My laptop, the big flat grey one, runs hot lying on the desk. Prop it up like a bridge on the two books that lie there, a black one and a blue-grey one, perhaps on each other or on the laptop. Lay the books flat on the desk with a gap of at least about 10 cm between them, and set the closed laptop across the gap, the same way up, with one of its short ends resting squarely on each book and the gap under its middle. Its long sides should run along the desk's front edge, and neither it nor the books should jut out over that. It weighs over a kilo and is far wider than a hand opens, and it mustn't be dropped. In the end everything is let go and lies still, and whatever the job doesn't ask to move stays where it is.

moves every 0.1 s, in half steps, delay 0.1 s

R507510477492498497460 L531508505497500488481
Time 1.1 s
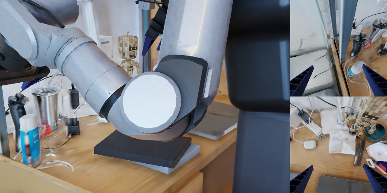C517 R503554559453584526548500588104e588524544 L419556449450560562577500563104e503540376

R513518456485494492460 L559516509493500477481
R519526439479492488461e508486513 L585518519488502469490
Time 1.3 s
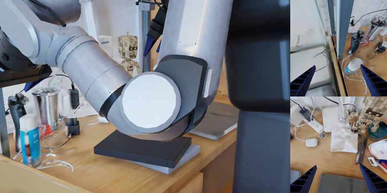C517 R504556556454586522547502588080e588524544 L423557449453564561577495564091e502540376

R522528429474492487480e510480517 L599520519486502463500
R524530429474490487492 L603520523488502461500
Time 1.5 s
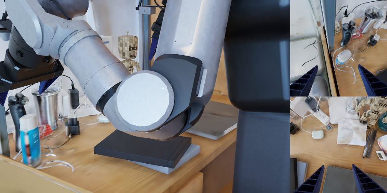C517 R506558548458590513544509589055e588524545 L433560451463573558576488564086e501540377

R524530425474490487500 L605522522487502459500
R526534425472492485500e505492506 L605522522487504459500e465482496
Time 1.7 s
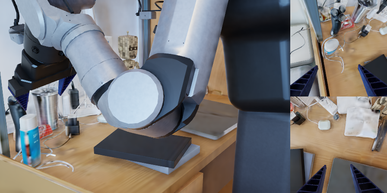C517 R509561541461592502541515590051e588523545 L444562453474580554573480565086e498540379

R526534425472492485500e507486511 L605522522488504461500e465478490
R526532429476490485500 L606526516486504461500
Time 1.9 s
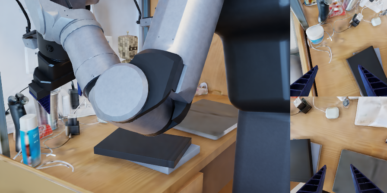C517 R511565532467594491540523589051e589523545 L455565455488585551569471566086e495538379

R524532425474490487500 L609524520487502459500
R524532425472492487500e502496502 L603522521487502459500e484496516
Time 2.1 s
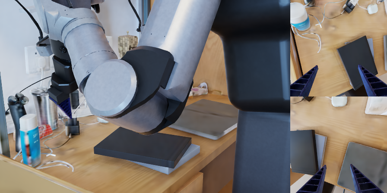C517 R514568525472594481538529588051e589523545 L467567457501589546565464567086e493538381

R526532427474492485500e503490510 L601522519488502461500e481492506
R522526443480492486500 L582520511488502469500
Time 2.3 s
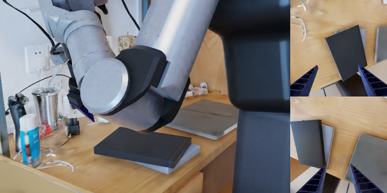C517 R516571516477593471537536586051e589523545 L478570459515589542559458569086e491538383

R515520452483494490500 L570516510493502475500
R507510475491498495500e501492506 L537508506496502486500e492494499
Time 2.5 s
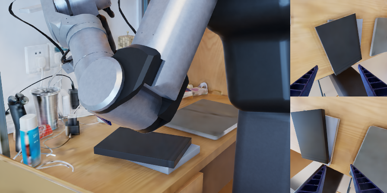C517 R518573511482591464536540584051e588523545 L486572460524589539555454570086e491538384

R505506493e505488511 L510504501e487490491
hold
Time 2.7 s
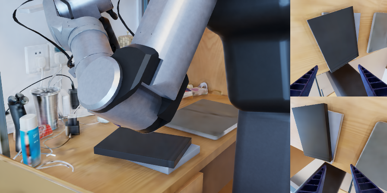C517 R519574508484591461536542583051e588523545 L489572461528588538553453570086e491538384

hold
hold
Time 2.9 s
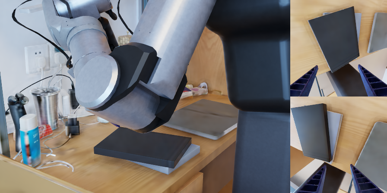C517 R519574509484591461536542583051e588522546 L489572460528588538553453570086e490537383

Le482484484
Le464464470
Le458456464
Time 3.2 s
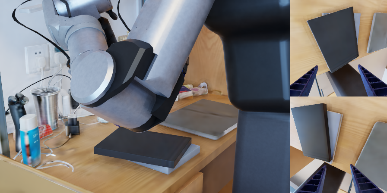C517 R519574509484591461536542583051e588522546 L489572461528588538553453570086e488535382

Le456450467
Le452440465
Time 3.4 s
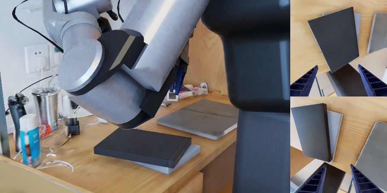C517 R519574509484591461536542583051e588522546 L489572461528588538554453570086e484532379

Le448432466
Le448426468
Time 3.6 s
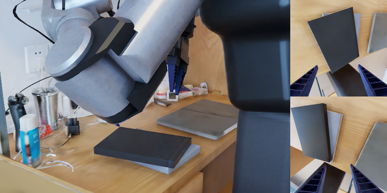C517 R519574509484591461536542583051e588522546 L489572461528588538554453570086e481527376

Le449420472
L502500496e449416476
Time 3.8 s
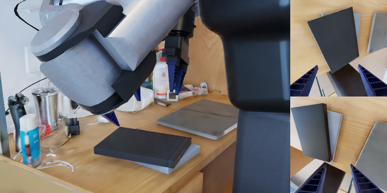C517 R519574509484591461536542583051e588522546 L489572461528588538555453569086e477522374

L500502496e452412481
L500502496e452408487
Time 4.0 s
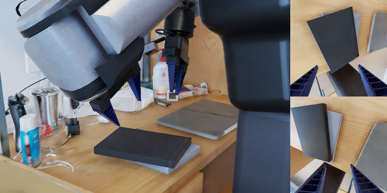C517 R519574509484591461536542583051e588522546 L489572461528588538555453569086e473516373

L497500494e457406491
L495500492e465418496
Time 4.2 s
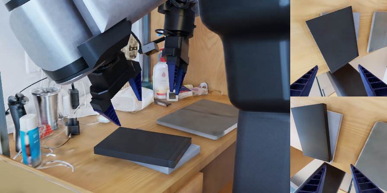C517 R519574509484591461536542583051e588522546 L490572462529588538555453569086e469510372

L495502494
L496500496
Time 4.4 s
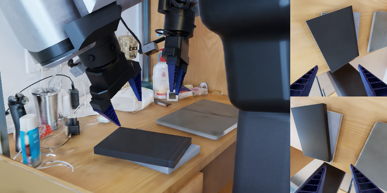C517 R519574509484591461536542583051e588522546 L489572461529588537555453569086e467505372

L496500498
L496500498
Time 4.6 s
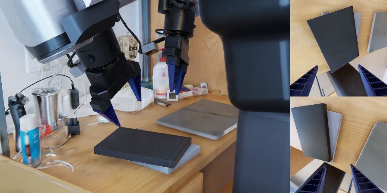C517 R519574509484591461536542583051e588522546 L489572461528588537554453570086e466504372

hold
hold
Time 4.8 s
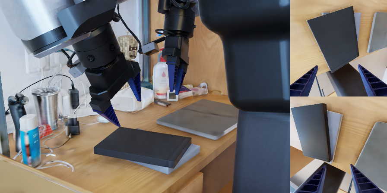C517 R519574509484591461536542583051e588522546 L489572461528588538554453570086e466502372

hold
Re504476518
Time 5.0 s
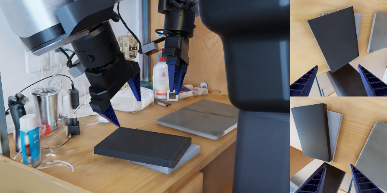C517 R519574509484591461536542583051e588522546 L489572461528588538554453570086e466501372

Re504452534
Re500440538
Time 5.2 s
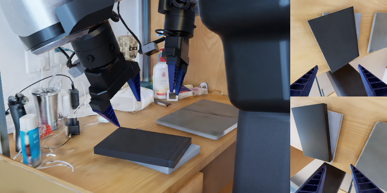C517 R519574508483591461536542583051e589519548 L489572461528588538554453570086e466501372

Re498434538
Re496426539
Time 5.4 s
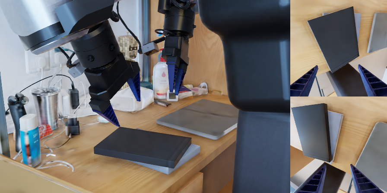C517 R519574508484591461535542584051e589514551 L489572461528588538554453570086e466501372

Re494418539
R502500504e497432528
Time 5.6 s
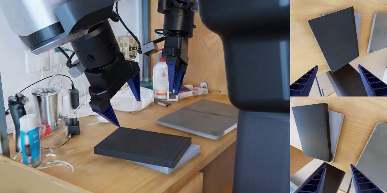C517 R519574508484591461535542584051e588509554 L489572461528588538554453570086e466501372

R503500506
R500500504
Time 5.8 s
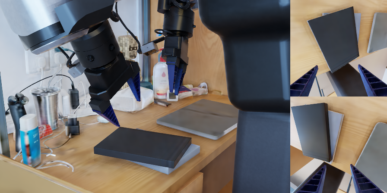C517 R519574508484591462535541584051e587506556 L489572461528588538554453570086e466501372

hold
hold
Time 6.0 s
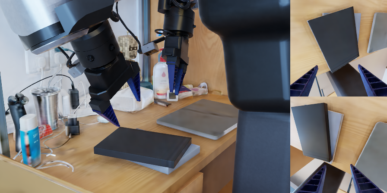C517 R519574508484591461535542584051e587504556 L489572461528588538554453570086e466501372

hold
hold
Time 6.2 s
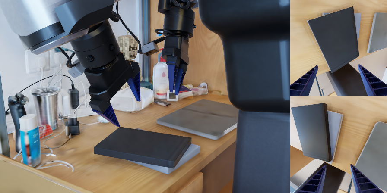C517 R519574508484591461536542583051e587503557 L489572461528588538554453570086e466501372

hold
hold
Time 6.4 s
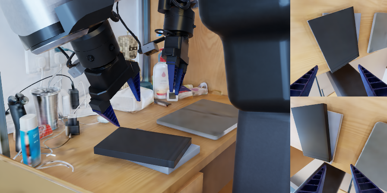C517 R519574508484591461536542583051e587502557 L489572461528588538554453570086e466501372

hold
hold
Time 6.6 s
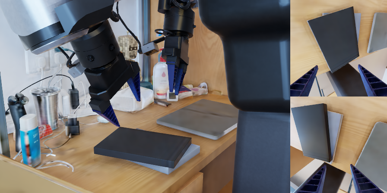C517 R519574508484591461536542583051e587502557 L489572461528588538554453570086e466501372

L502526502
L503552506
L505574506498498498500
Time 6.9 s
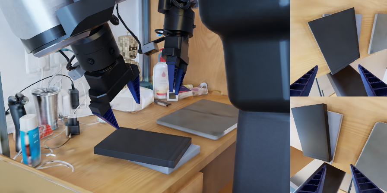C517 R519574508484591461536542583051e587502557 L489576462528588538554453570086e466503372

L505586508
L507586507
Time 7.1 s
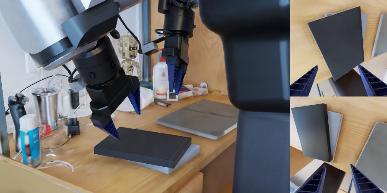C517 R519574508484591461536542583051e587502557 L489584463528588538553453570086e467508374

L509582507
L514556515
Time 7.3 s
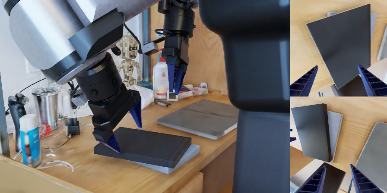C517 R519574508484591461536542583051e587502557 L490592464528588538553453571086e469513376

L518530520
L521510530
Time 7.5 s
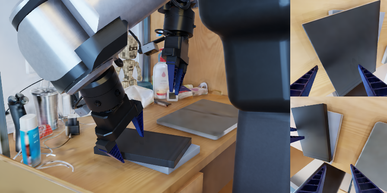C517 R519574508484591461536542583051e587502557 L491597465528588537553453571086e470517378

L523502530
L528498537
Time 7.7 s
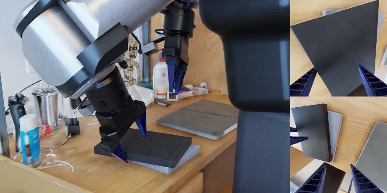C517 R519574508484591461536542583051e587502557 L493598468528589537552453571086e471519381

L533498547
L536498548
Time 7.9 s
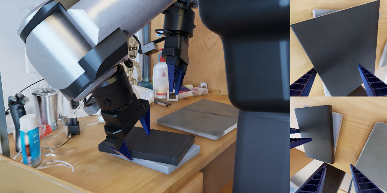C517 R519574508484591461536542583051e587502557 L496598472528589537552454572086e471521384

L538498548
L540498548
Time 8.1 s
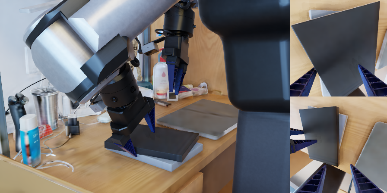C517 R519574508484591461536542583051e587502557 L499599477528589537553454572086e472524389

L538496548
L531498539
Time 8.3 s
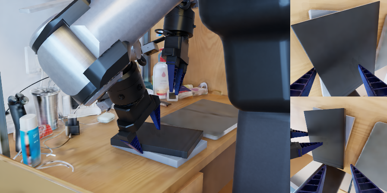C517 R519574508484591461536542583051e587502557 L503599481528589537553454571086e472526393

L523498530
L512498515
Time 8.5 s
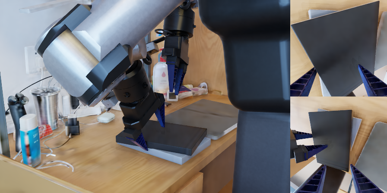C517 R519574508484591461536542583051e587502557 L505598485528589537553454571086e473527397

L507498507
L493492491
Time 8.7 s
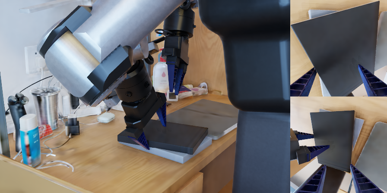C517 R519574508484591461536542583051e587502557 L506598486528589537553454571086e473528398

L484484480
L483458478502498500500
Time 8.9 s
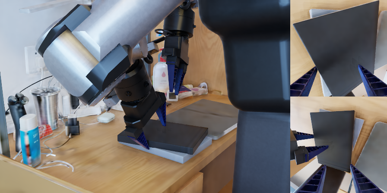C517 R519574508484591461536542583051e587502557 L505597484528588537553453571086e473527396

L490432483502496500500
L501414490502484502500
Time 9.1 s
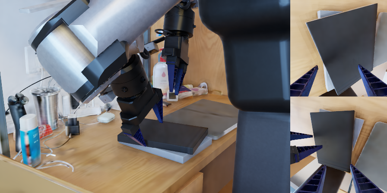C517 R519574508484591461536542583051e587502557 L504593482528588538551453572086e471524393

L509406493502472502500
L518416496502474500500
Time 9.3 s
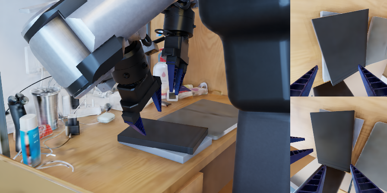C517 R519574508484591461536542583051e587502557 L504584481524589540545454576086e469522391

L516432496502476502500
L508462501502486502500
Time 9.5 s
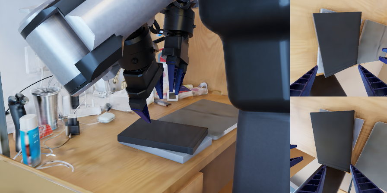C517 R519574508484591461536542583051e587502557 L505576480520589542536454581086e469521390

L504486502
hold
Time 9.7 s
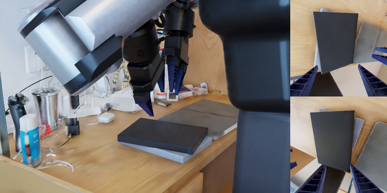C517 R519574508484591461536542583051e587502557 L506573480518588543534453582086e469521391

hold
hold
R500520498 L498522500500502500465
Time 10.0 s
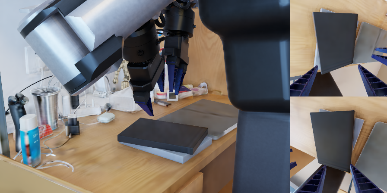C517 R519574508484591461536542583051e587502557 L506573480518588543534453582086e469521390

R497538494 L498544498500502500465
R501556490 L499566492500502500479
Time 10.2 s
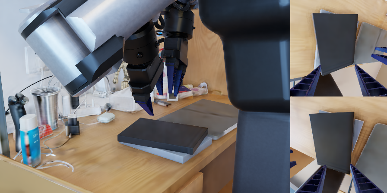C517 R518577509483591462536542583051e587503557 L506575480518588544535453581063e469521390

R499564490498502500500 L501574492
R503566492 L501574492
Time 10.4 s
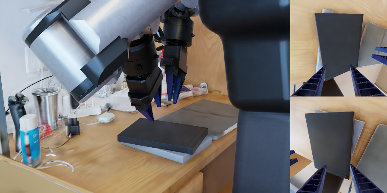C517 R518583508483591462536542583051e586506555 L505582480518588544536452580051e472523388

R503564494 L502568496
R504550496 L500552496
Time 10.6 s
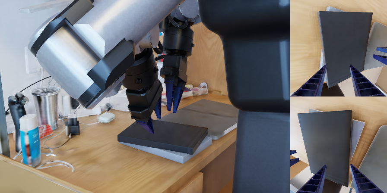C517 R518589507482591461537542583051e586509554 L505589479519588544536452580051e474525386

R504538498 L502540496
R499520494 L502520504
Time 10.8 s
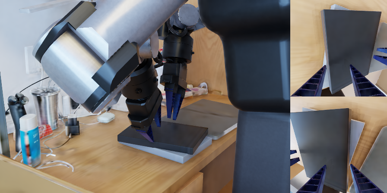C517 R518594507483591461537542583051e586512553 L505594479519588544535452581051e475527386

R498508486 L507508509
R496502484 L506502513
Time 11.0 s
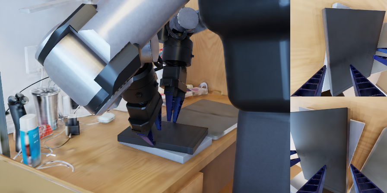C517 R517595506483591461537542583051e586513552 L506596480519588544535452581051e476528387

R494500483 L506500513
R494496485 L506498513
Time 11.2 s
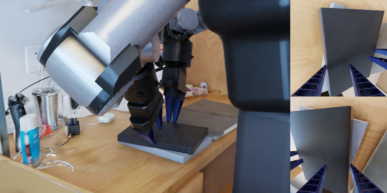C517 R517596505483591462537542583051e585513552 L506596481519588543535453581051e476528388

R492494483 L508494517
R491492477 L510492521
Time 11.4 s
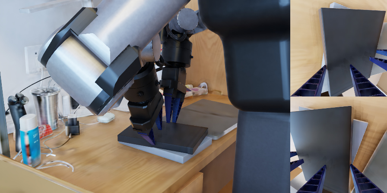C517 R517596505483591463538541583051e585513552 L506596481518589542535454582051e476529389

R489490471 L511490523
R491486473 L510484521
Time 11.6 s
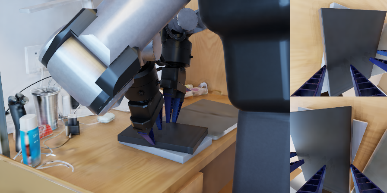C517 R517596505484592464539540583052e584514552 L506596481518589541535455582052e476529390

R491480473494498505500 L510478521506502497500
R491472473494498505500 L510472521506504497500
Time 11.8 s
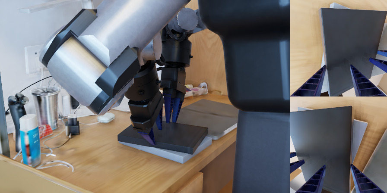C517 R517596505484592464539539583053e584513552 L506596481518590540535456583053e476529391

R489468477494498505500 L510464521508502499500
R487474477494498505500 L510470521508502499500
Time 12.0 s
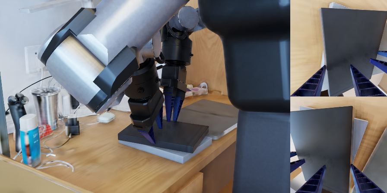C517 R517594505484592464539539584053e584513552 L506595481518590540536457583053e475529391

R489482475494498503500 L510478521508502497500
R489486475494498503500 L510482521508502497500
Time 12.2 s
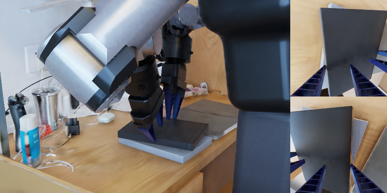C517 R517593505484592464539539584053e584512552 L506594481518590540536456582053e475528392

R489488475494498505500 L508484521508500497500
R489488475492498505500 L508486521508500499500
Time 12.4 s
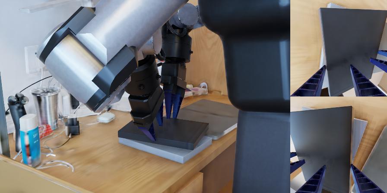C517 R517593505485592465539539584053e584512552 L507593481518590540536456582053e475528392

R489488475492498505500 L508486519508502499500
R489490475494498505500 L510484519508502497500
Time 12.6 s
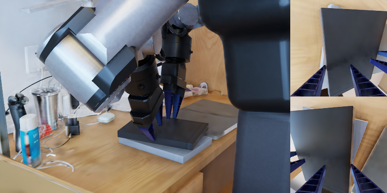C517 R517593505484592465538539584053e584512552 L506593481517590540536456582053e475528392

R489490475494498505500 L512484519508502497500
R489490475494498505500 L510484519508500497500
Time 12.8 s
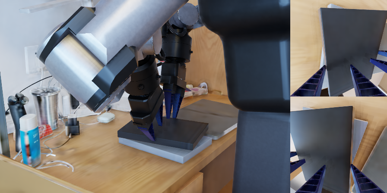C517 R517593505484592465538539584053e584512552 L506593481518590540536456582053e475528392

R489490475492498505500 L510484519508500497500
R489490475492498505500 L510484521508502497500
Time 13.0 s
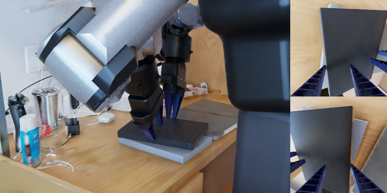C517 R517593505484592465538539584053e584512552 L506593481518590540536456582053e475528392

R491490475494500503500 L510484521508502497500
R491490475494500503500 L510484521508500497500
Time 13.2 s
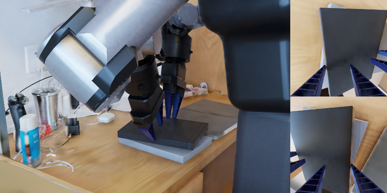C517 R517593505484592464538539584053e584512552 L506593481518590540536456582053e475528391

R491490475494498505500 L508484521508500497500
R491490475494498505500 L508484521508502499500
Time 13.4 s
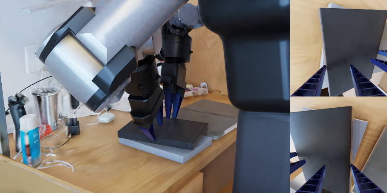C517 R517593505484592465539539584053e584512552 L506593481518590540536456583053e475528392

R483490460494500505500 L501484506508504499500
R476490446492502505500 L493486493508506497500
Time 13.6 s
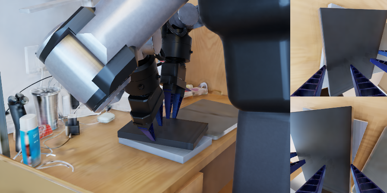C517 R517593505484592465539539583053e583512552 L506593481518590540536456582053e475528391

R465488425492502505500 L481486474508506497500
R458486414494504505500 L474486463508508497500
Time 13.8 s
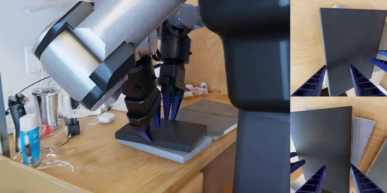C517 R515593501483592465541539582053e581514551 L504593477519590539538456581053e474525387

R455486402494506505500 L468486451506510497500
R450486397494506505500 L464486446508510497500
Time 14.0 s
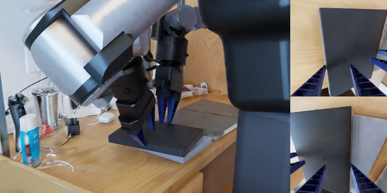C517 R511593494482592466544539581053e577516549 L500593471520590539541456580053e472521381

R450486395494506505500 L464486444508510497500
R448486395492508505500 L464488444506510497500
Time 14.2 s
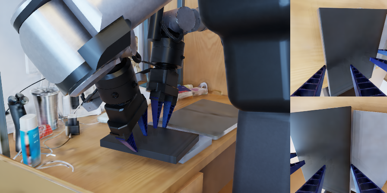C517 R507593486481592467547538580053e571519545 L495593463522590538544456578053e471515374

R448486395492508505500 L462488446506510497500
R446484395495508507500 L462490444508510497500
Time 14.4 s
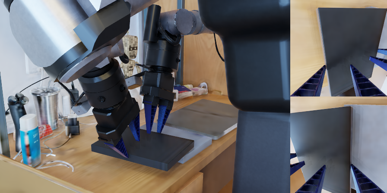C517 R503593477480592467550539577053e566522540 L490593454524590537548456576053e471508369

R448486397495506507500 L464492446508508497500
R450488399492506505500 L466496447506506497500
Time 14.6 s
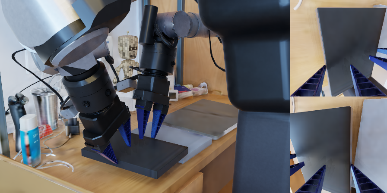C517 R498593469478592468553538576053e560525535 L484593446525590536551456574053e471502364

R461506424494504505500 L479516470506504497500
R472524447495502507500 L491534491506502495500
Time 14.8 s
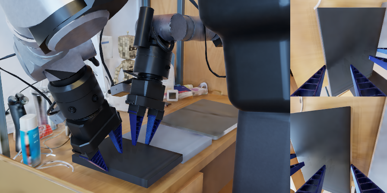C517 R495594461477592469555538574053e556526529 L480594440526590535553456572053e472499361

R482522466492502505500 L505530508506500495500
R489514471492500503500 L514520515504498496500
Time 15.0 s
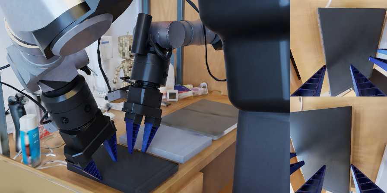C517 R493598459477592469555539574053e554528526 L478598438527590536554456572053e473500361

R490502479494500505500 L512508517
R492494481494498505500 L510500513506500497500
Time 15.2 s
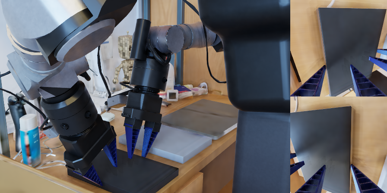C517 R493601459477592469556538573053e555528525 L478600437527590535553456572053e473501361

R499496488492498505500e503494512 L505500506506500497500
R504500496492500505500e510494517 L500500498
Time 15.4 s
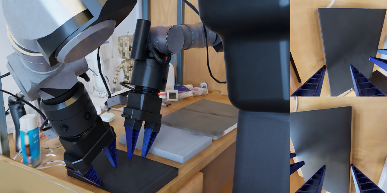C517 R493601459476592469556539573053e555528526 L478601437527589536554455571053e473502361

R506498497 L493500493
R506496499 L488500485
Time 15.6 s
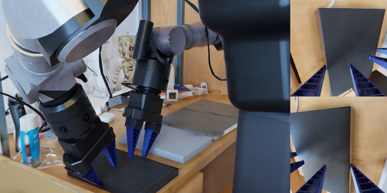C517 R493601459475591467555541573052e556528528 L478601437528588538553453571052e473501361

R506498499 L489482487
R504500498 L493466493
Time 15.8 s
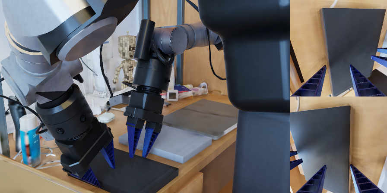C517 R494600459475591466555542572051e556528528 L477600436528588538553453571051e473500360

R497500492 L498442498
R494500487 L500428496
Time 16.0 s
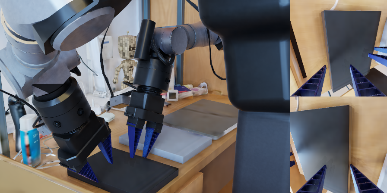C517 R494601459475591466555542572051e556528528 L476595435528588538553453571051e473496359

R485498477 L500428498
R478498468 L502434500
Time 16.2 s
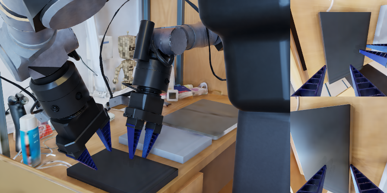C517 R493601458475591466555542572051e555528527 L476588435528588538552453571051e472490358

R474498465 L502450500
R474498467 L502466500
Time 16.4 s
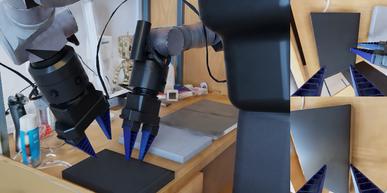C517 R491601454475591466555542572051e553528524 L476581435528588538553453571051e472485357

R477498470 L502484498
R481498476e472486485 L502496500
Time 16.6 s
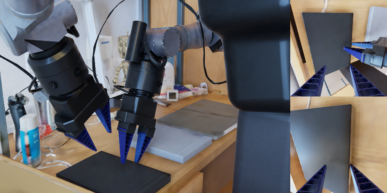C517 R488601451475591466555542572051e550528521 L476578435528588538553453571051e472482357

R486500483e477484493
R491498489
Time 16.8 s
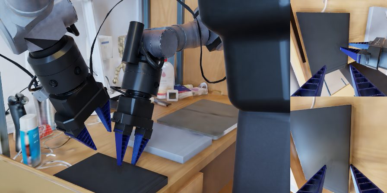C517 R487601449475591466555542572051e548527520 L476578435528588538553453571051e472482357

R497498492
R499498494
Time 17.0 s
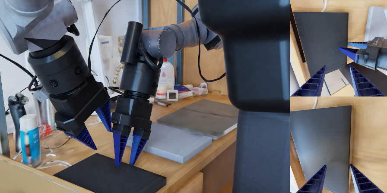C517 R486601449475591466555542572051e547526520 L476578435528588538553453571051e472482357

R499498494
R499498494
R500500496
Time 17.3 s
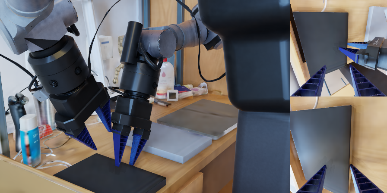C517 R486600448475591466555542572051e547526519 L476578435528588538553453571051e472482357

hold
hold
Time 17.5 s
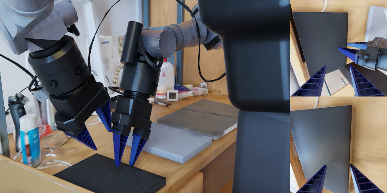C517 R486600448475591466555542572051e547526519 L476578435528588538553453571051e472482357

R504474504500500500540 L503500506
R509448509500500500540 L508500513
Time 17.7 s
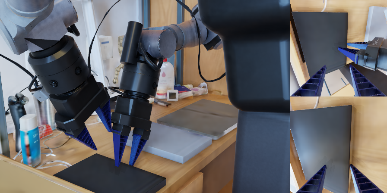C517 R486600448475591466555542572057e547525520 L476578435528588538553453571051e472482357

R518430534502500500539 L517500526498502502500
R532426553504498500520 L522502536496502502500
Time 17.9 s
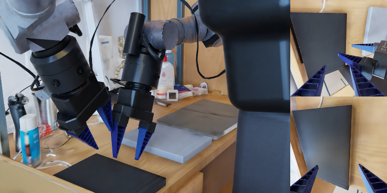C517 R488594450476591467555541572089e547524523 L477578436527589537553454571051e472483358

R542442570504498500508 L531500545496502502500
R554468583506500497500 L531498547
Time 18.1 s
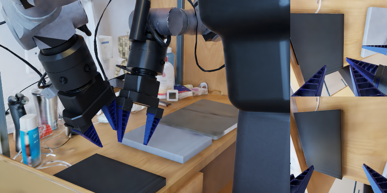C517 R492587456476592468555540573102e549521529 L479579440526590536553456572051e471487359

R563486596508502495500 L532498549496502502500
R565486591508500495500 L529500547494502503500
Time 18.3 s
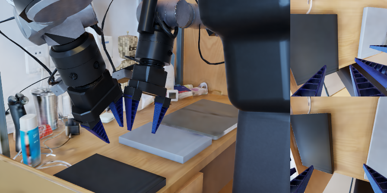C517 R498585466477593470556537574103e554518537 L482579445525590534553457573051e469491362

R563486592508500495500 L530498549496504502500
R563486592508500495500 L527500547496502504500
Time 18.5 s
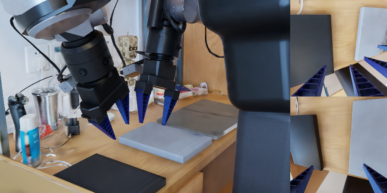C517 R505584476479594473556534575103e561515543 L485579450525591532554459574051e467496367

R565486593507500493500 L529500547
R565486593507500493500 L531500547496502502500
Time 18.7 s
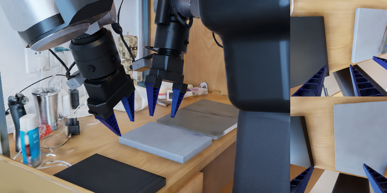C517 R511582485481595475557531576103e568512549 L488579455523592531555461574051e466501372

R561488594508502495500 L527502545494502505500
R561488592508502495500 L527502545496502504500
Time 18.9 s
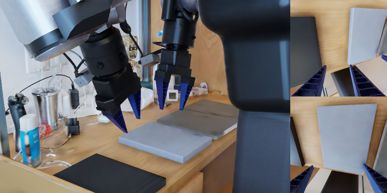C517 R518581495484596478558528577103e576507553 L492579460522593530555463575051e465505377

R553488579506500495500 L522502538
R546490565506500495500 L518500532496502502500
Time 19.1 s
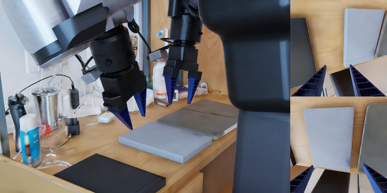C517 R524580504485597480558525578103e584502557 L495579465522593529556464575051e464509383

R524494536 L508500517
R507498511 L503500506
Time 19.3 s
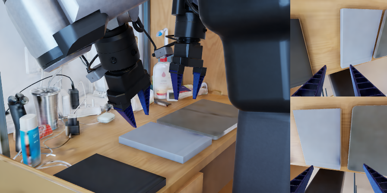C517 R528579510487597482559522578103e588499558 L496579468521594528557465575051e463510387

L498502498
hold
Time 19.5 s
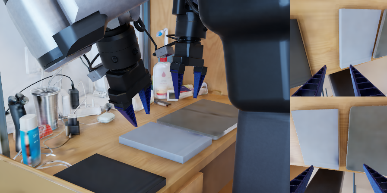C517 R528579511487598482559522578103e589499558 L496579468521594527557466575051e463511388

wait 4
Re511528491
Re518554482
Re519564474
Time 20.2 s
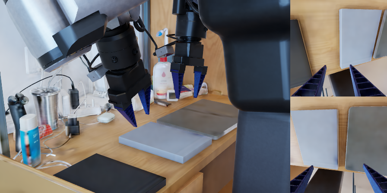C517 R528579511487598483558522578103e590502557 L496579468521594527557466575051e463511388

Re519568470
Re518574462
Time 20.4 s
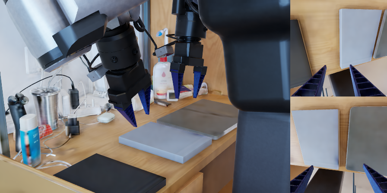C517 R528578511487598482558522578103e591507555 L496579468521594527557466575051e463511388

R502500504e519578454
R504500504e516580448
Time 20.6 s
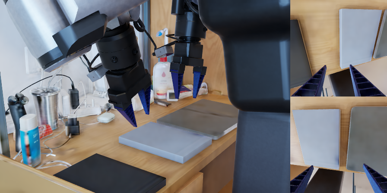C517 R528578510487597482557522579103e591513552 L496579468521594527557466575051e463511388

R505502506e514580442
R507502505e511580436
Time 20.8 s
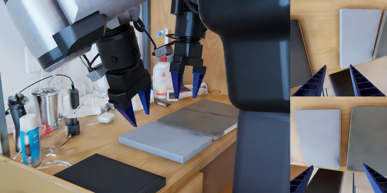C517 R528578510486597482557522579103e592518549 L496579468521594527557466575051e463511388

R507502505e506578431
R508502503e503566435
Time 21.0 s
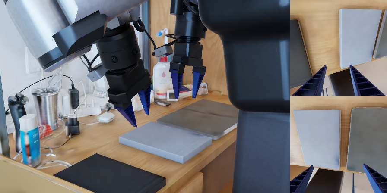C517 R527578510486597482557522579103e592524544 L496579468521594527557466575051e463511388

R508502503
R506502503
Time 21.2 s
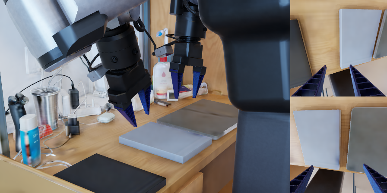C517 R528578510486597482558523578103e592528541 L496579468521594527557466575051e463511388

R504500504
R504500502
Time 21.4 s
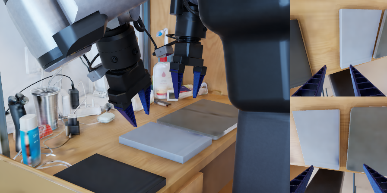C517 R528578510486597482558522578103e592529539 L496579468521594527557466575051e463511388

hold
hold
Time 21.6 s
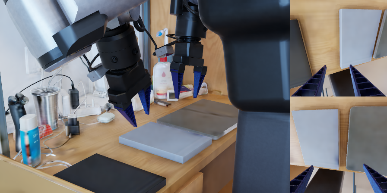C517 R528579511487597482559522578103e592530538 L496579468521594527557466575051e463511388

hold
hold
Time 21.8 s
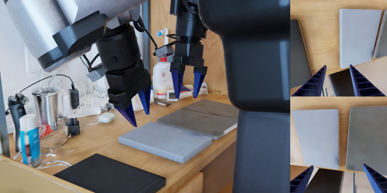C517 R528579511487598482559522578103e592531538 L496579468521594527557466575051e463511388

hold
hold
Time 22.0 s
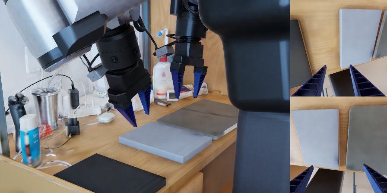C517 R528579511487598482559522578103e593531538 L496579468521594527557466575051e463511388

R519502524 L515502523
R538504550500502500500 L531504545
R552504571e579446537 L545504563
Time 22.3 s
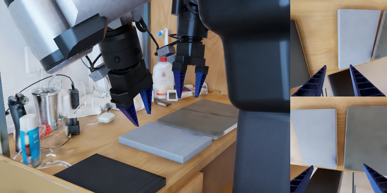C517 R531579514487597482558522578103e596529539 L498580471521594527557466575051e463513392

R559504576e585430541 L548504571
R562506584502504500500 L551504575500504500500
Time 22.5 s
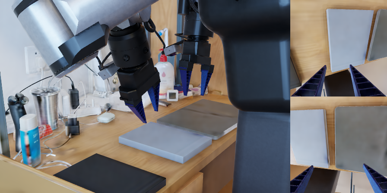C517 R536579521486597482559523578103e604524542 L503580478521594527557466575051e464516400

R561506582 L549504575
R561506582e568436513 L549504575
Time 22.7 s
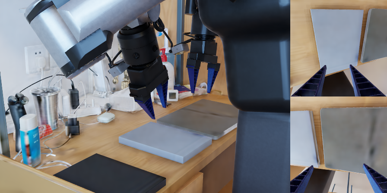C517 R543580530486597482559523578103e612518544 L509581486521594527557466574051e466519410

R561506582500506498500e560434511 L551506575500502500500
R564506583 L551506575
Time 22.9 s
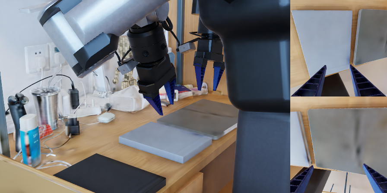C517 R549580538486597482559523577103e619512545 L515581494522594527558466574051e469520419

R564506583 L546506573500502502500
R561506580 L544506572
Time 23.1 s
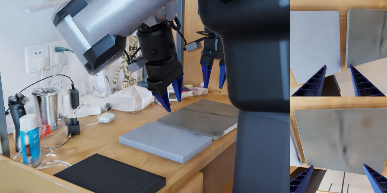C517 R555581546486597482560523577103e623507545 L520582502522594527558466573051e473521428

R557504576500506500500 L544506570
R545504561 L536504556
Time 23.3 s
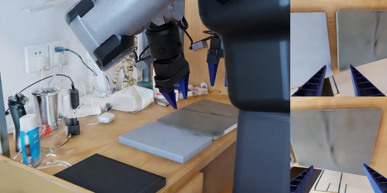C517 R562581554486597482560523577103e626504545 L525582509522594527559466573051e477521435

R536504548 L527502541500502500500
R519502524 L510502521e506486521
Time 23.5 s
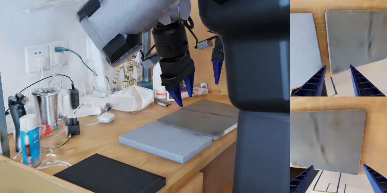C517 R566582560486597482561523576103e628503544 L529582514522594526559466573051e481521441

R505500509 L501502508e495488507
L496502500
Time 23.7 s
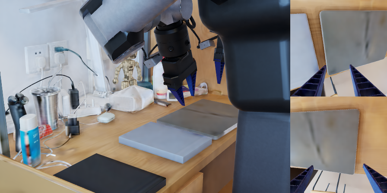C517 R568582562486597482562523575103e628502544 L530583516522594526560466572051e482520443

hold
hold
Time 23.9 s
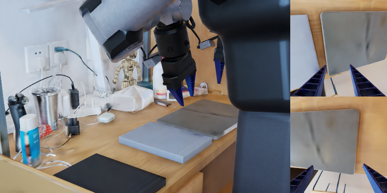C517 R568582562486597482562523575103e628502544 L530583516522594526560466573051e482519443

hold
R496526496 L504528502
R493556493 L507560505
R497576488 L504580502
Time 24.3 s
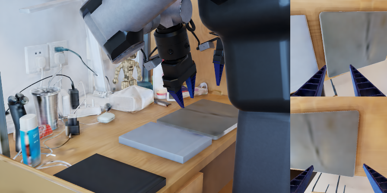C517 R567585562486597483562522575103e627504544 L530586517522594527560465572051e482520443

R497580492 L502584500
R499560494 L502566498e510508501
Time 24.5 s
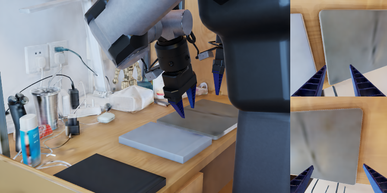C517 R567594562486597483562522575103e626508543 L531594517522594527560465572051e485523442

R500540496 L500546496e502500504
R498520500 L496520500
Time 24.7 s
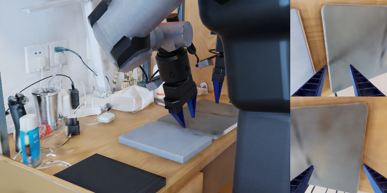C517 R567599561486597483562522575103e625511542 L531601517522594527560465572051e486524442

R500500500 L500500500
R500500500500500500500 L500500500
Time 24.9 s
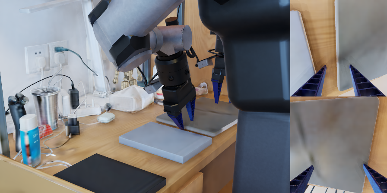C517 R567599562486598483562522575103e625511542 L531602517522594526560466573051e486524443

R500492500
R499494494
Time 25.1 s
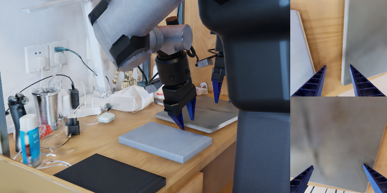C517 R567598563486598484562522576103e625511542 L531602517522594526560466572051e486524443

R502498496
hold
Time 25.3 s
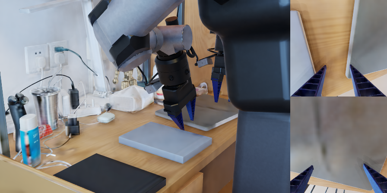C517 R566598562486598483562522576103e625511542 L531602517522594526560466572051e486524443

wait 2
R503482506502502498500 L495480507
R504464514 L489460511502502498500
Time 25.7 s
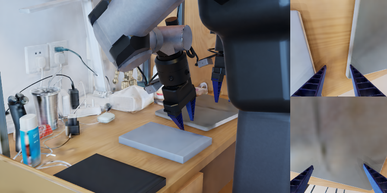C517 R567597562486598483562522575103e625510543 L530602517522594526560466573051e486523443

R504476540506508495500 L470456536509508495500
R511496559511514489500 L453466550511514491500
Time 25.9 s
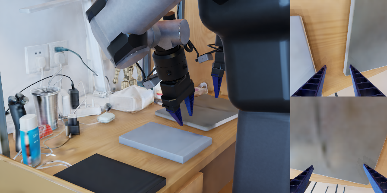C517 R567594565487598485563520575103e625509544 L529598519524593527561464571051e484522443

R508500553509512491500 L451476548509508493500
R505500542507508493500 L460482539508504495500e489474513
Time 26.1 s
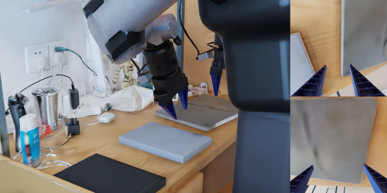C517 R568594571490599489568515572103e623508545 L524595524529591529563459566051e483520444

R504502522504504496500 L482490518504504496500e491480509
R501500506 L487498506
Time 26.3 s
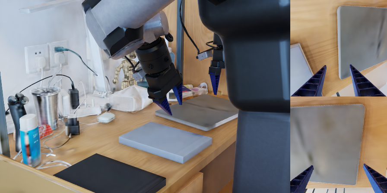C517 R569594574492599492570512571103e622508546 L522593527531590531563456564051e482518445

hold
hold
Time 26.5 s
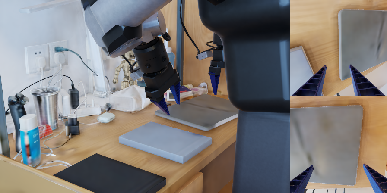C517 R569594575492599492570512570103e621508546 L521593527531590531563456564051e482517445

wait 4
R498518500 L500518502
R498536502 L500536502500500502500
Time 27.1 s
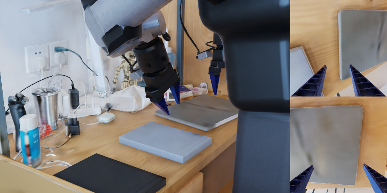C517 R569594575492599492570511571103e621508546 L521593527531590531564456563051e482517446

R498542500 L502542496
R498538502 L502538496
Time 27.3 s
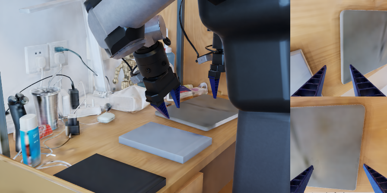C517 R569598575492599492570511571103e620510546 L521597528531590531564456563051e484518446

R487520491498500502500 L500522498
R478504480496500504500 L498508498
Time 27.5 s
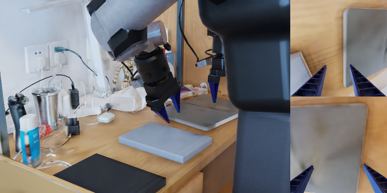C517 R569602575492599491570512571103e619512545 L521600527531590531564456564051e485519446

R471496473495500507500 Le490490501
R464496466493500509500 Le490488501
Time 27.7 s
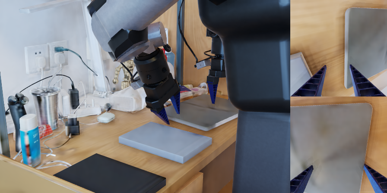C517 R567602574492599491570513570104e618513545 L521601527531590531564456564051e485519446

R459496460493500509500 L496502500
R460494462493500509500
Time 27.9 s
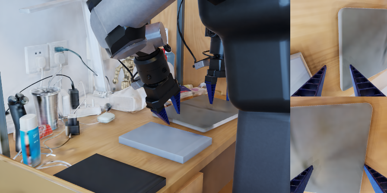C517 R565602571490599489570515570104e618513545 L521601527531590531564457564051e484518447

R462496464493500509500
R464496466493500509500
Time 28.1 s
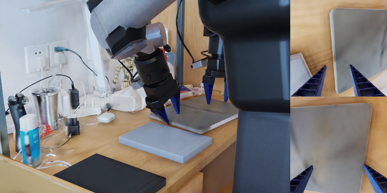C517 R562601568488598487570518569104e618514544 L521601527531590531564457564051e484518447

R473496477495498507500
R482496486496498504500 Le492490501
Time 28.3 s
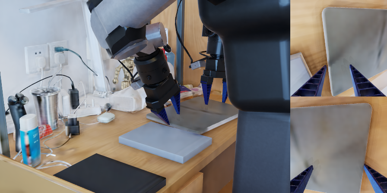C517 R560601566486598486570520569104e618515544 L521601527531590531564457564051e484518447

R496498498 Le490490501
R505498509
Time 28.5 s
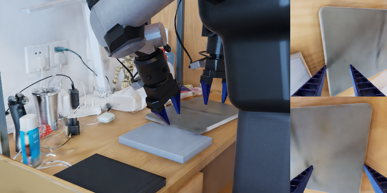C517 R560601566486598485569520569104e618515544 L521601527531590531564456564051e484517447

R503498508
R503500506
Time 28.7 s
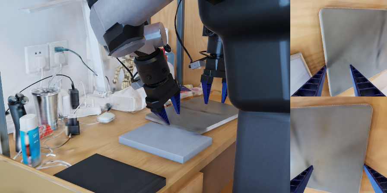C517 R560601566485598484568522570104e618514544 L521601527531590531564457563051e484517447

hold
hold
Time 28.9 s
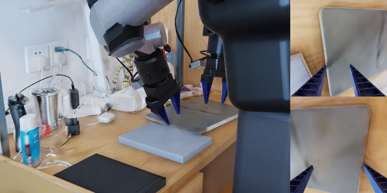C517 R560601567485598484568522570104e618514544 L521601527531590531564457564051e484517447

hold
hold
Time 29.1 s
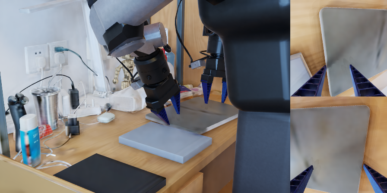C517 R560601567485598484568522570104e618514544 L521601527531590531564457564051e484517447

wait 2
R500502498 L500502498
R499504494 L502504498
R495504492 L506504501
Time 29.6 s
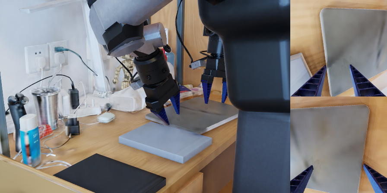C517 R560601566485598484569522569104e618514544 L521601527530590531564457564051e484517447

R491502491 L511502505
R489500487 L511498509
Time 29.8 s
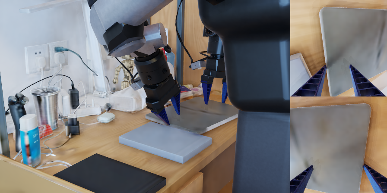C517 R560601566485598484569522569104e618515544 L521602527530590531564457564051e484517447

R484498486 L516492514
R480496482 L520488518
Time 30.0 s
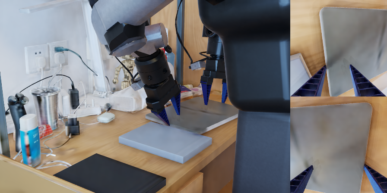C517 R560601566485598485569521569104e618515544 L521602528530591530564458564051e485517448

R477496478 L525484521
R477488478496498504500 L522476520506500497500e497482512
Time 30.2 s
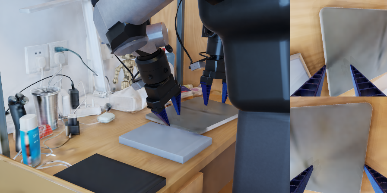C517 R560602566487598486570519569104e618515544 L521602528529591529564459565052e485516449

R476478481495498507500 L522468518506502497500e491476509
R476466483495498509500 L524454517506504497500
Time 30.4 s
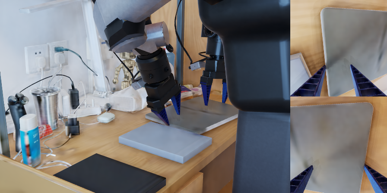C517 R560601565487598486570519569104e618515544 L521601528528592528564460566053e485515450

R476460485495500509500 L530444519506502495500
R476458485495498509500 L530440517506502495500
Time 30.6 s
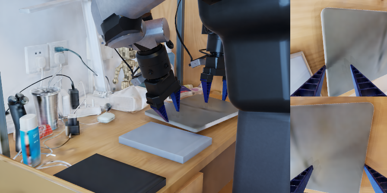C517 R560598565486598485570520569104e619514544 L520598528527592528564461566053e483512450

R476456485495498509500 L530438519506502495500
R476470485495498507500 L530454521506504495500
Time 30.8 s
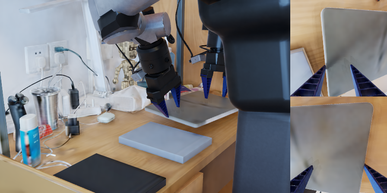C517 R560594565486598485570521568104e620512545 L520594528526593528564462566053e482510451

R478486484497498506500 L530472521507504493500
R476492485497498506500 L530480519507502493500
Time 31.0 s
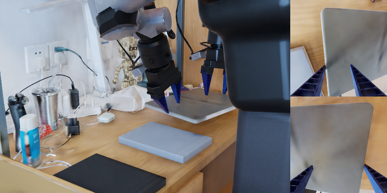C517 R560593565486598485570521568104e620511545 L520592528526593527565463566053e482509451

R476492485497498506500 L530480517507502493500
R476492485497498506500 L530480519507502493500
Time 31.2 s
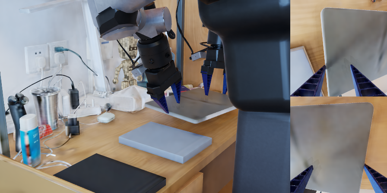C517 R560593565486598485570521568104e620511545 L520592528526593527565463566053e482509451

R476492485497498506500 L530480519507502493500
R476492485497498506500 L530480519507502493500
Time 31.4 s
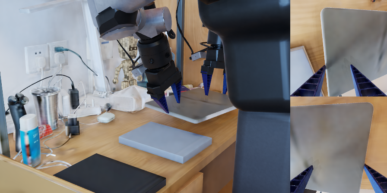C517 R560593565486598485570521568104e620511545 L520592528526593527565463566054e481509451

R476492485497498506500 L530480519507502493500
R476492485497496506500 L530480519507502493500
R476492485497496506500 L530480519507502493500
R476492485497498506500 L530480519507502493500
R476492485497498506500 L530480519507502493500
R476492485497498506500 L530480519507502493500
R469492473497496506500 L523480506507502493500
R459492460497496506500 L515480492507500493500
R449492443497494506500 L506482477507500493500
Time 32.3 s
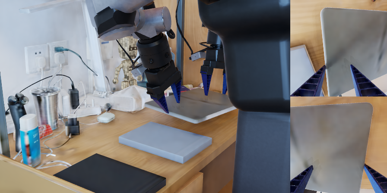C517 R559593563486598485570521568104e620511545 L520592526526593527565462566054e480509449

R447492436497494506500 L502484466507500493500
R439492422497492508500 L497484452506500495500
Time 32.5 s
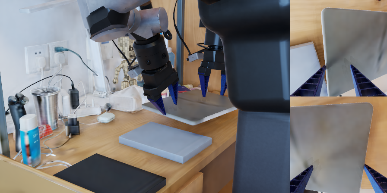C517 R556593559486598485570521568104e619513545 L517592522526593528564462567054e476509445

R434490415497492508500 L494484444506500495500
R429490405495492507500 L489484437507500493500
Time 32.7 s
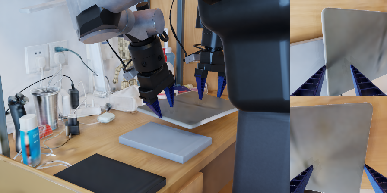C517 R552593552486598485569521569104e618515544 L514592515525593528563463568054e471509439

R427488404495490507500 L486484433507500493500
R427488402497490508500 L484484431508498495500
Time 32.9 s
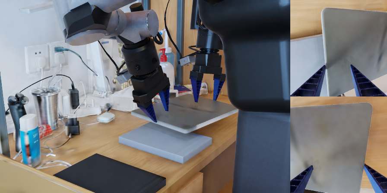C517 R547593544487598484568521570104e615517543 L509592506525593528562463569054e466508430

R427488402497492508500 L484484433508498495500
R428488397495490507500 L484486433507500493500
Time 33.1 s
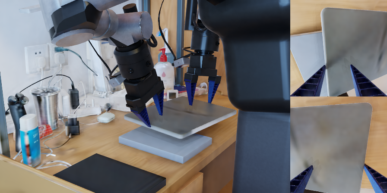C517 R542593536487598484567521571104e611521543 L505592497524593529561463570054e462507421

R428488399497490506500 L483486436507500493500
R426488400497492508500 L483484434507498493500
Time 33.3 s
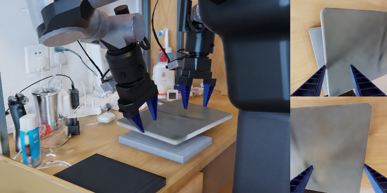C517 R536593528487598484566521572104e606524542 L500592488524593529560463571054e459505412

R428488399495492509500e433518495 L483484434508498495500
R430486399495490507500e427512498 L483484436508498495500
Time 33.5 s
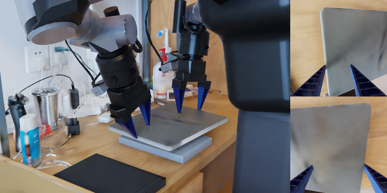C517 R531593519487598484565521573104e599527540 L496592479524593529559462572054e458503402

R428486399497490506500 L483484438508498495500
R430486397495492509500 L481486438508498495500
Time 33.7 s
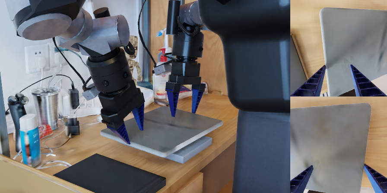C517 R525593511488598484563520575104e592529540 L491592470523593530558463573054e458499393

R432488397495492509500 L481486438507498493500
R433486401495492507500e418502483 L481486442507496493500
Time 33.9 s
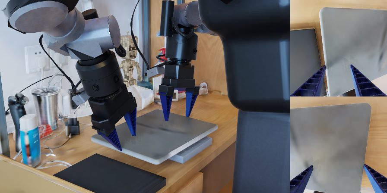C517 R520593503488598484562520576104e585531537 L487592461523593530557463573054e458495385

R433486403495492507500e416494485 L482488444508496495500
R438486412495492509500 L485490453508498495500
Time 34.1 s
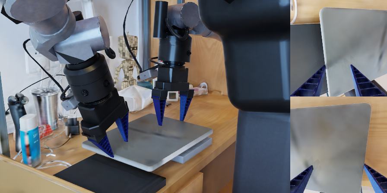C517 R515593495489598483561520577104e577532535 L482592452523593530555462574054e460491378

R445488418495492507500 L490492461508498495500
R459500440497494506500 L496506486509498495507
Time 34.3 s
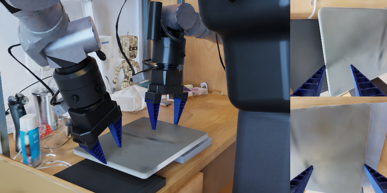C517 R511593488489598483560520578104e571532532 L479592445523592530555462574054e462487373

R471510459497496506500e471492495 L504520504509498495500
R481510472494498505500e483488506 L512516517509500495500
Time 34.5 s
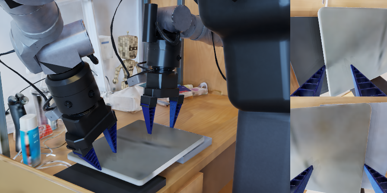C517 R509594485489598484559519579104e568532530 L477594441523592532554461574054e463487371

R482502480496498504500 L516510520509500495500
R484498484497498506500 L514502521508500495500
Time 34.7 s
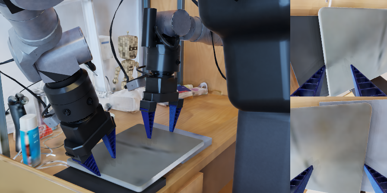C517 R509597484490598484559519579104e567531531 L477597441523591533554460574054e463488370

R486494485495498507500 L512498517506500495500
R500500500500500500500 L500500500500500500500
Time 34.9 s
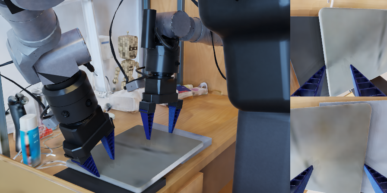C517 R508597484489598484558519579104e566531531 L476597440523591533553460574052e463488370

L500500500
L509498511
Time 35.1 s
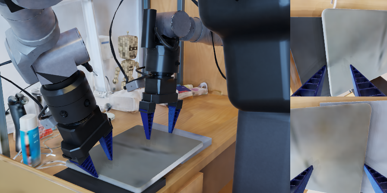C517 R508597484489598484558520579104e567531531 L476597440523592533553460574051e463487370

L507498507
L507498505
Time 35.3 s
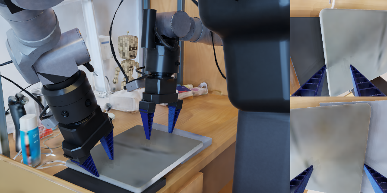C517 R508597484489598484559520579104e566531531 L476597440523592533553460575051e463488370

L505498506
L505498506
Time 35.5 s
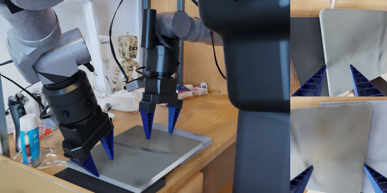C517 R508597484489598484558519579104e566531531 L476597440523592533553460575051e463488370

R502498504 L502496502
R505496508 L500496498
R510494515 L497492494
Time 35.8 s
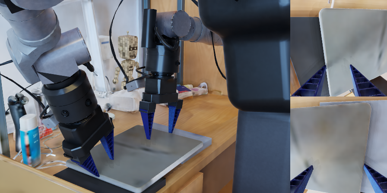C517 R508597484489598484558520579104e567531532 L476597440523592533554460574051e463488370

R512492519 L493490491
R510468513e501478526 L493468491
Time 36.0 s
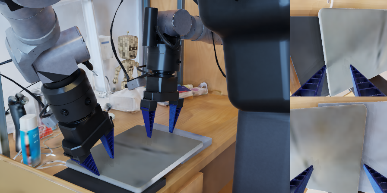C517 R509596485489598484558520579104e567530533 L476596440524591533554459574051e463486370

R505444506e489468529 L493446493
R497414506 L494414497
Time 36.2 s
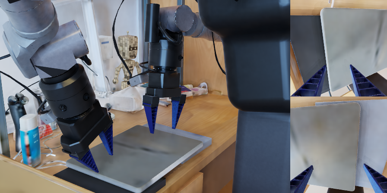C517 R510592486490598483559520578104e567528535 L476592439524591533553459574051e464483368

R498396504 L494396497
R494402505 L494404501
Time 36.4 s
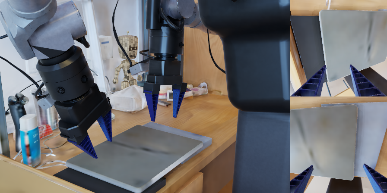C517 R511583486490598484559519579104e565525537 L475582438524591533553459575051e465477366

R494418505e472438535 L496420500
R496456504e483450532 L498458500
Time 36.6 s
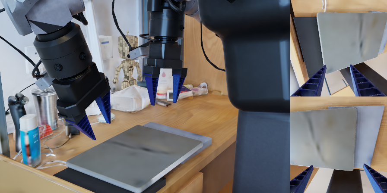C517 R511573486490598483559520578104e562521539 L475572438524591533553459574051e467471364

R495488507 L496490500
hold
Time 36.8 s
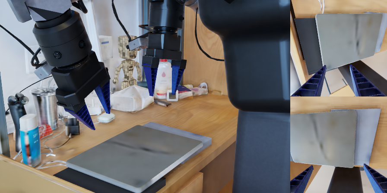C517 R510569487489598484558520579104e560516542 L475569439523591534553459574051e468469363

L498500496
L498500496
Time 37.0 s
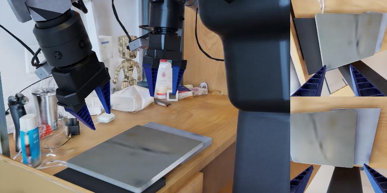C517 R510569487489598484558520579104e560516542 L475569439523591534553459574051e468469363

L498500496
hold
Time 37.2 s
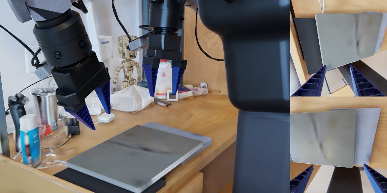C517 R510569487489598484558520579104e560516542 L475569439523591533553459574051e468469363

hold
hold
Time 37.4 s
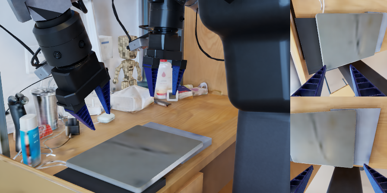C517 R510569487489598484558520579104e560516542 L475569438523591533554459574051e468469363

hold
hold
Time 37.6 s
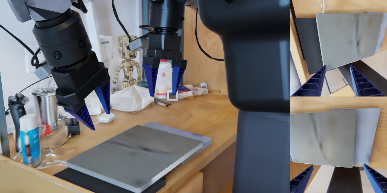C517 R510569487489598484558520579104e560516542 L475569438523591533554459574051e468469363

hold
hold
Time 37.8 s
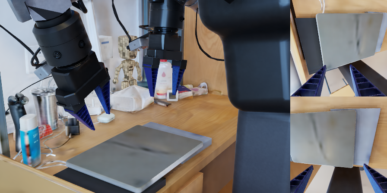C517 R510569487489598484558520579104e560516542 L475569438523591533554459574051e468469363

hold
hold
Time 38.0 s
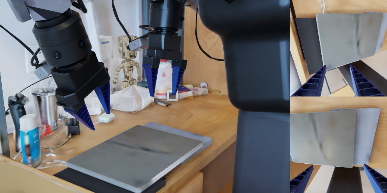C517 R510569487489598484558520579104e560516542 L475569438523591533554459574051e468469363

done
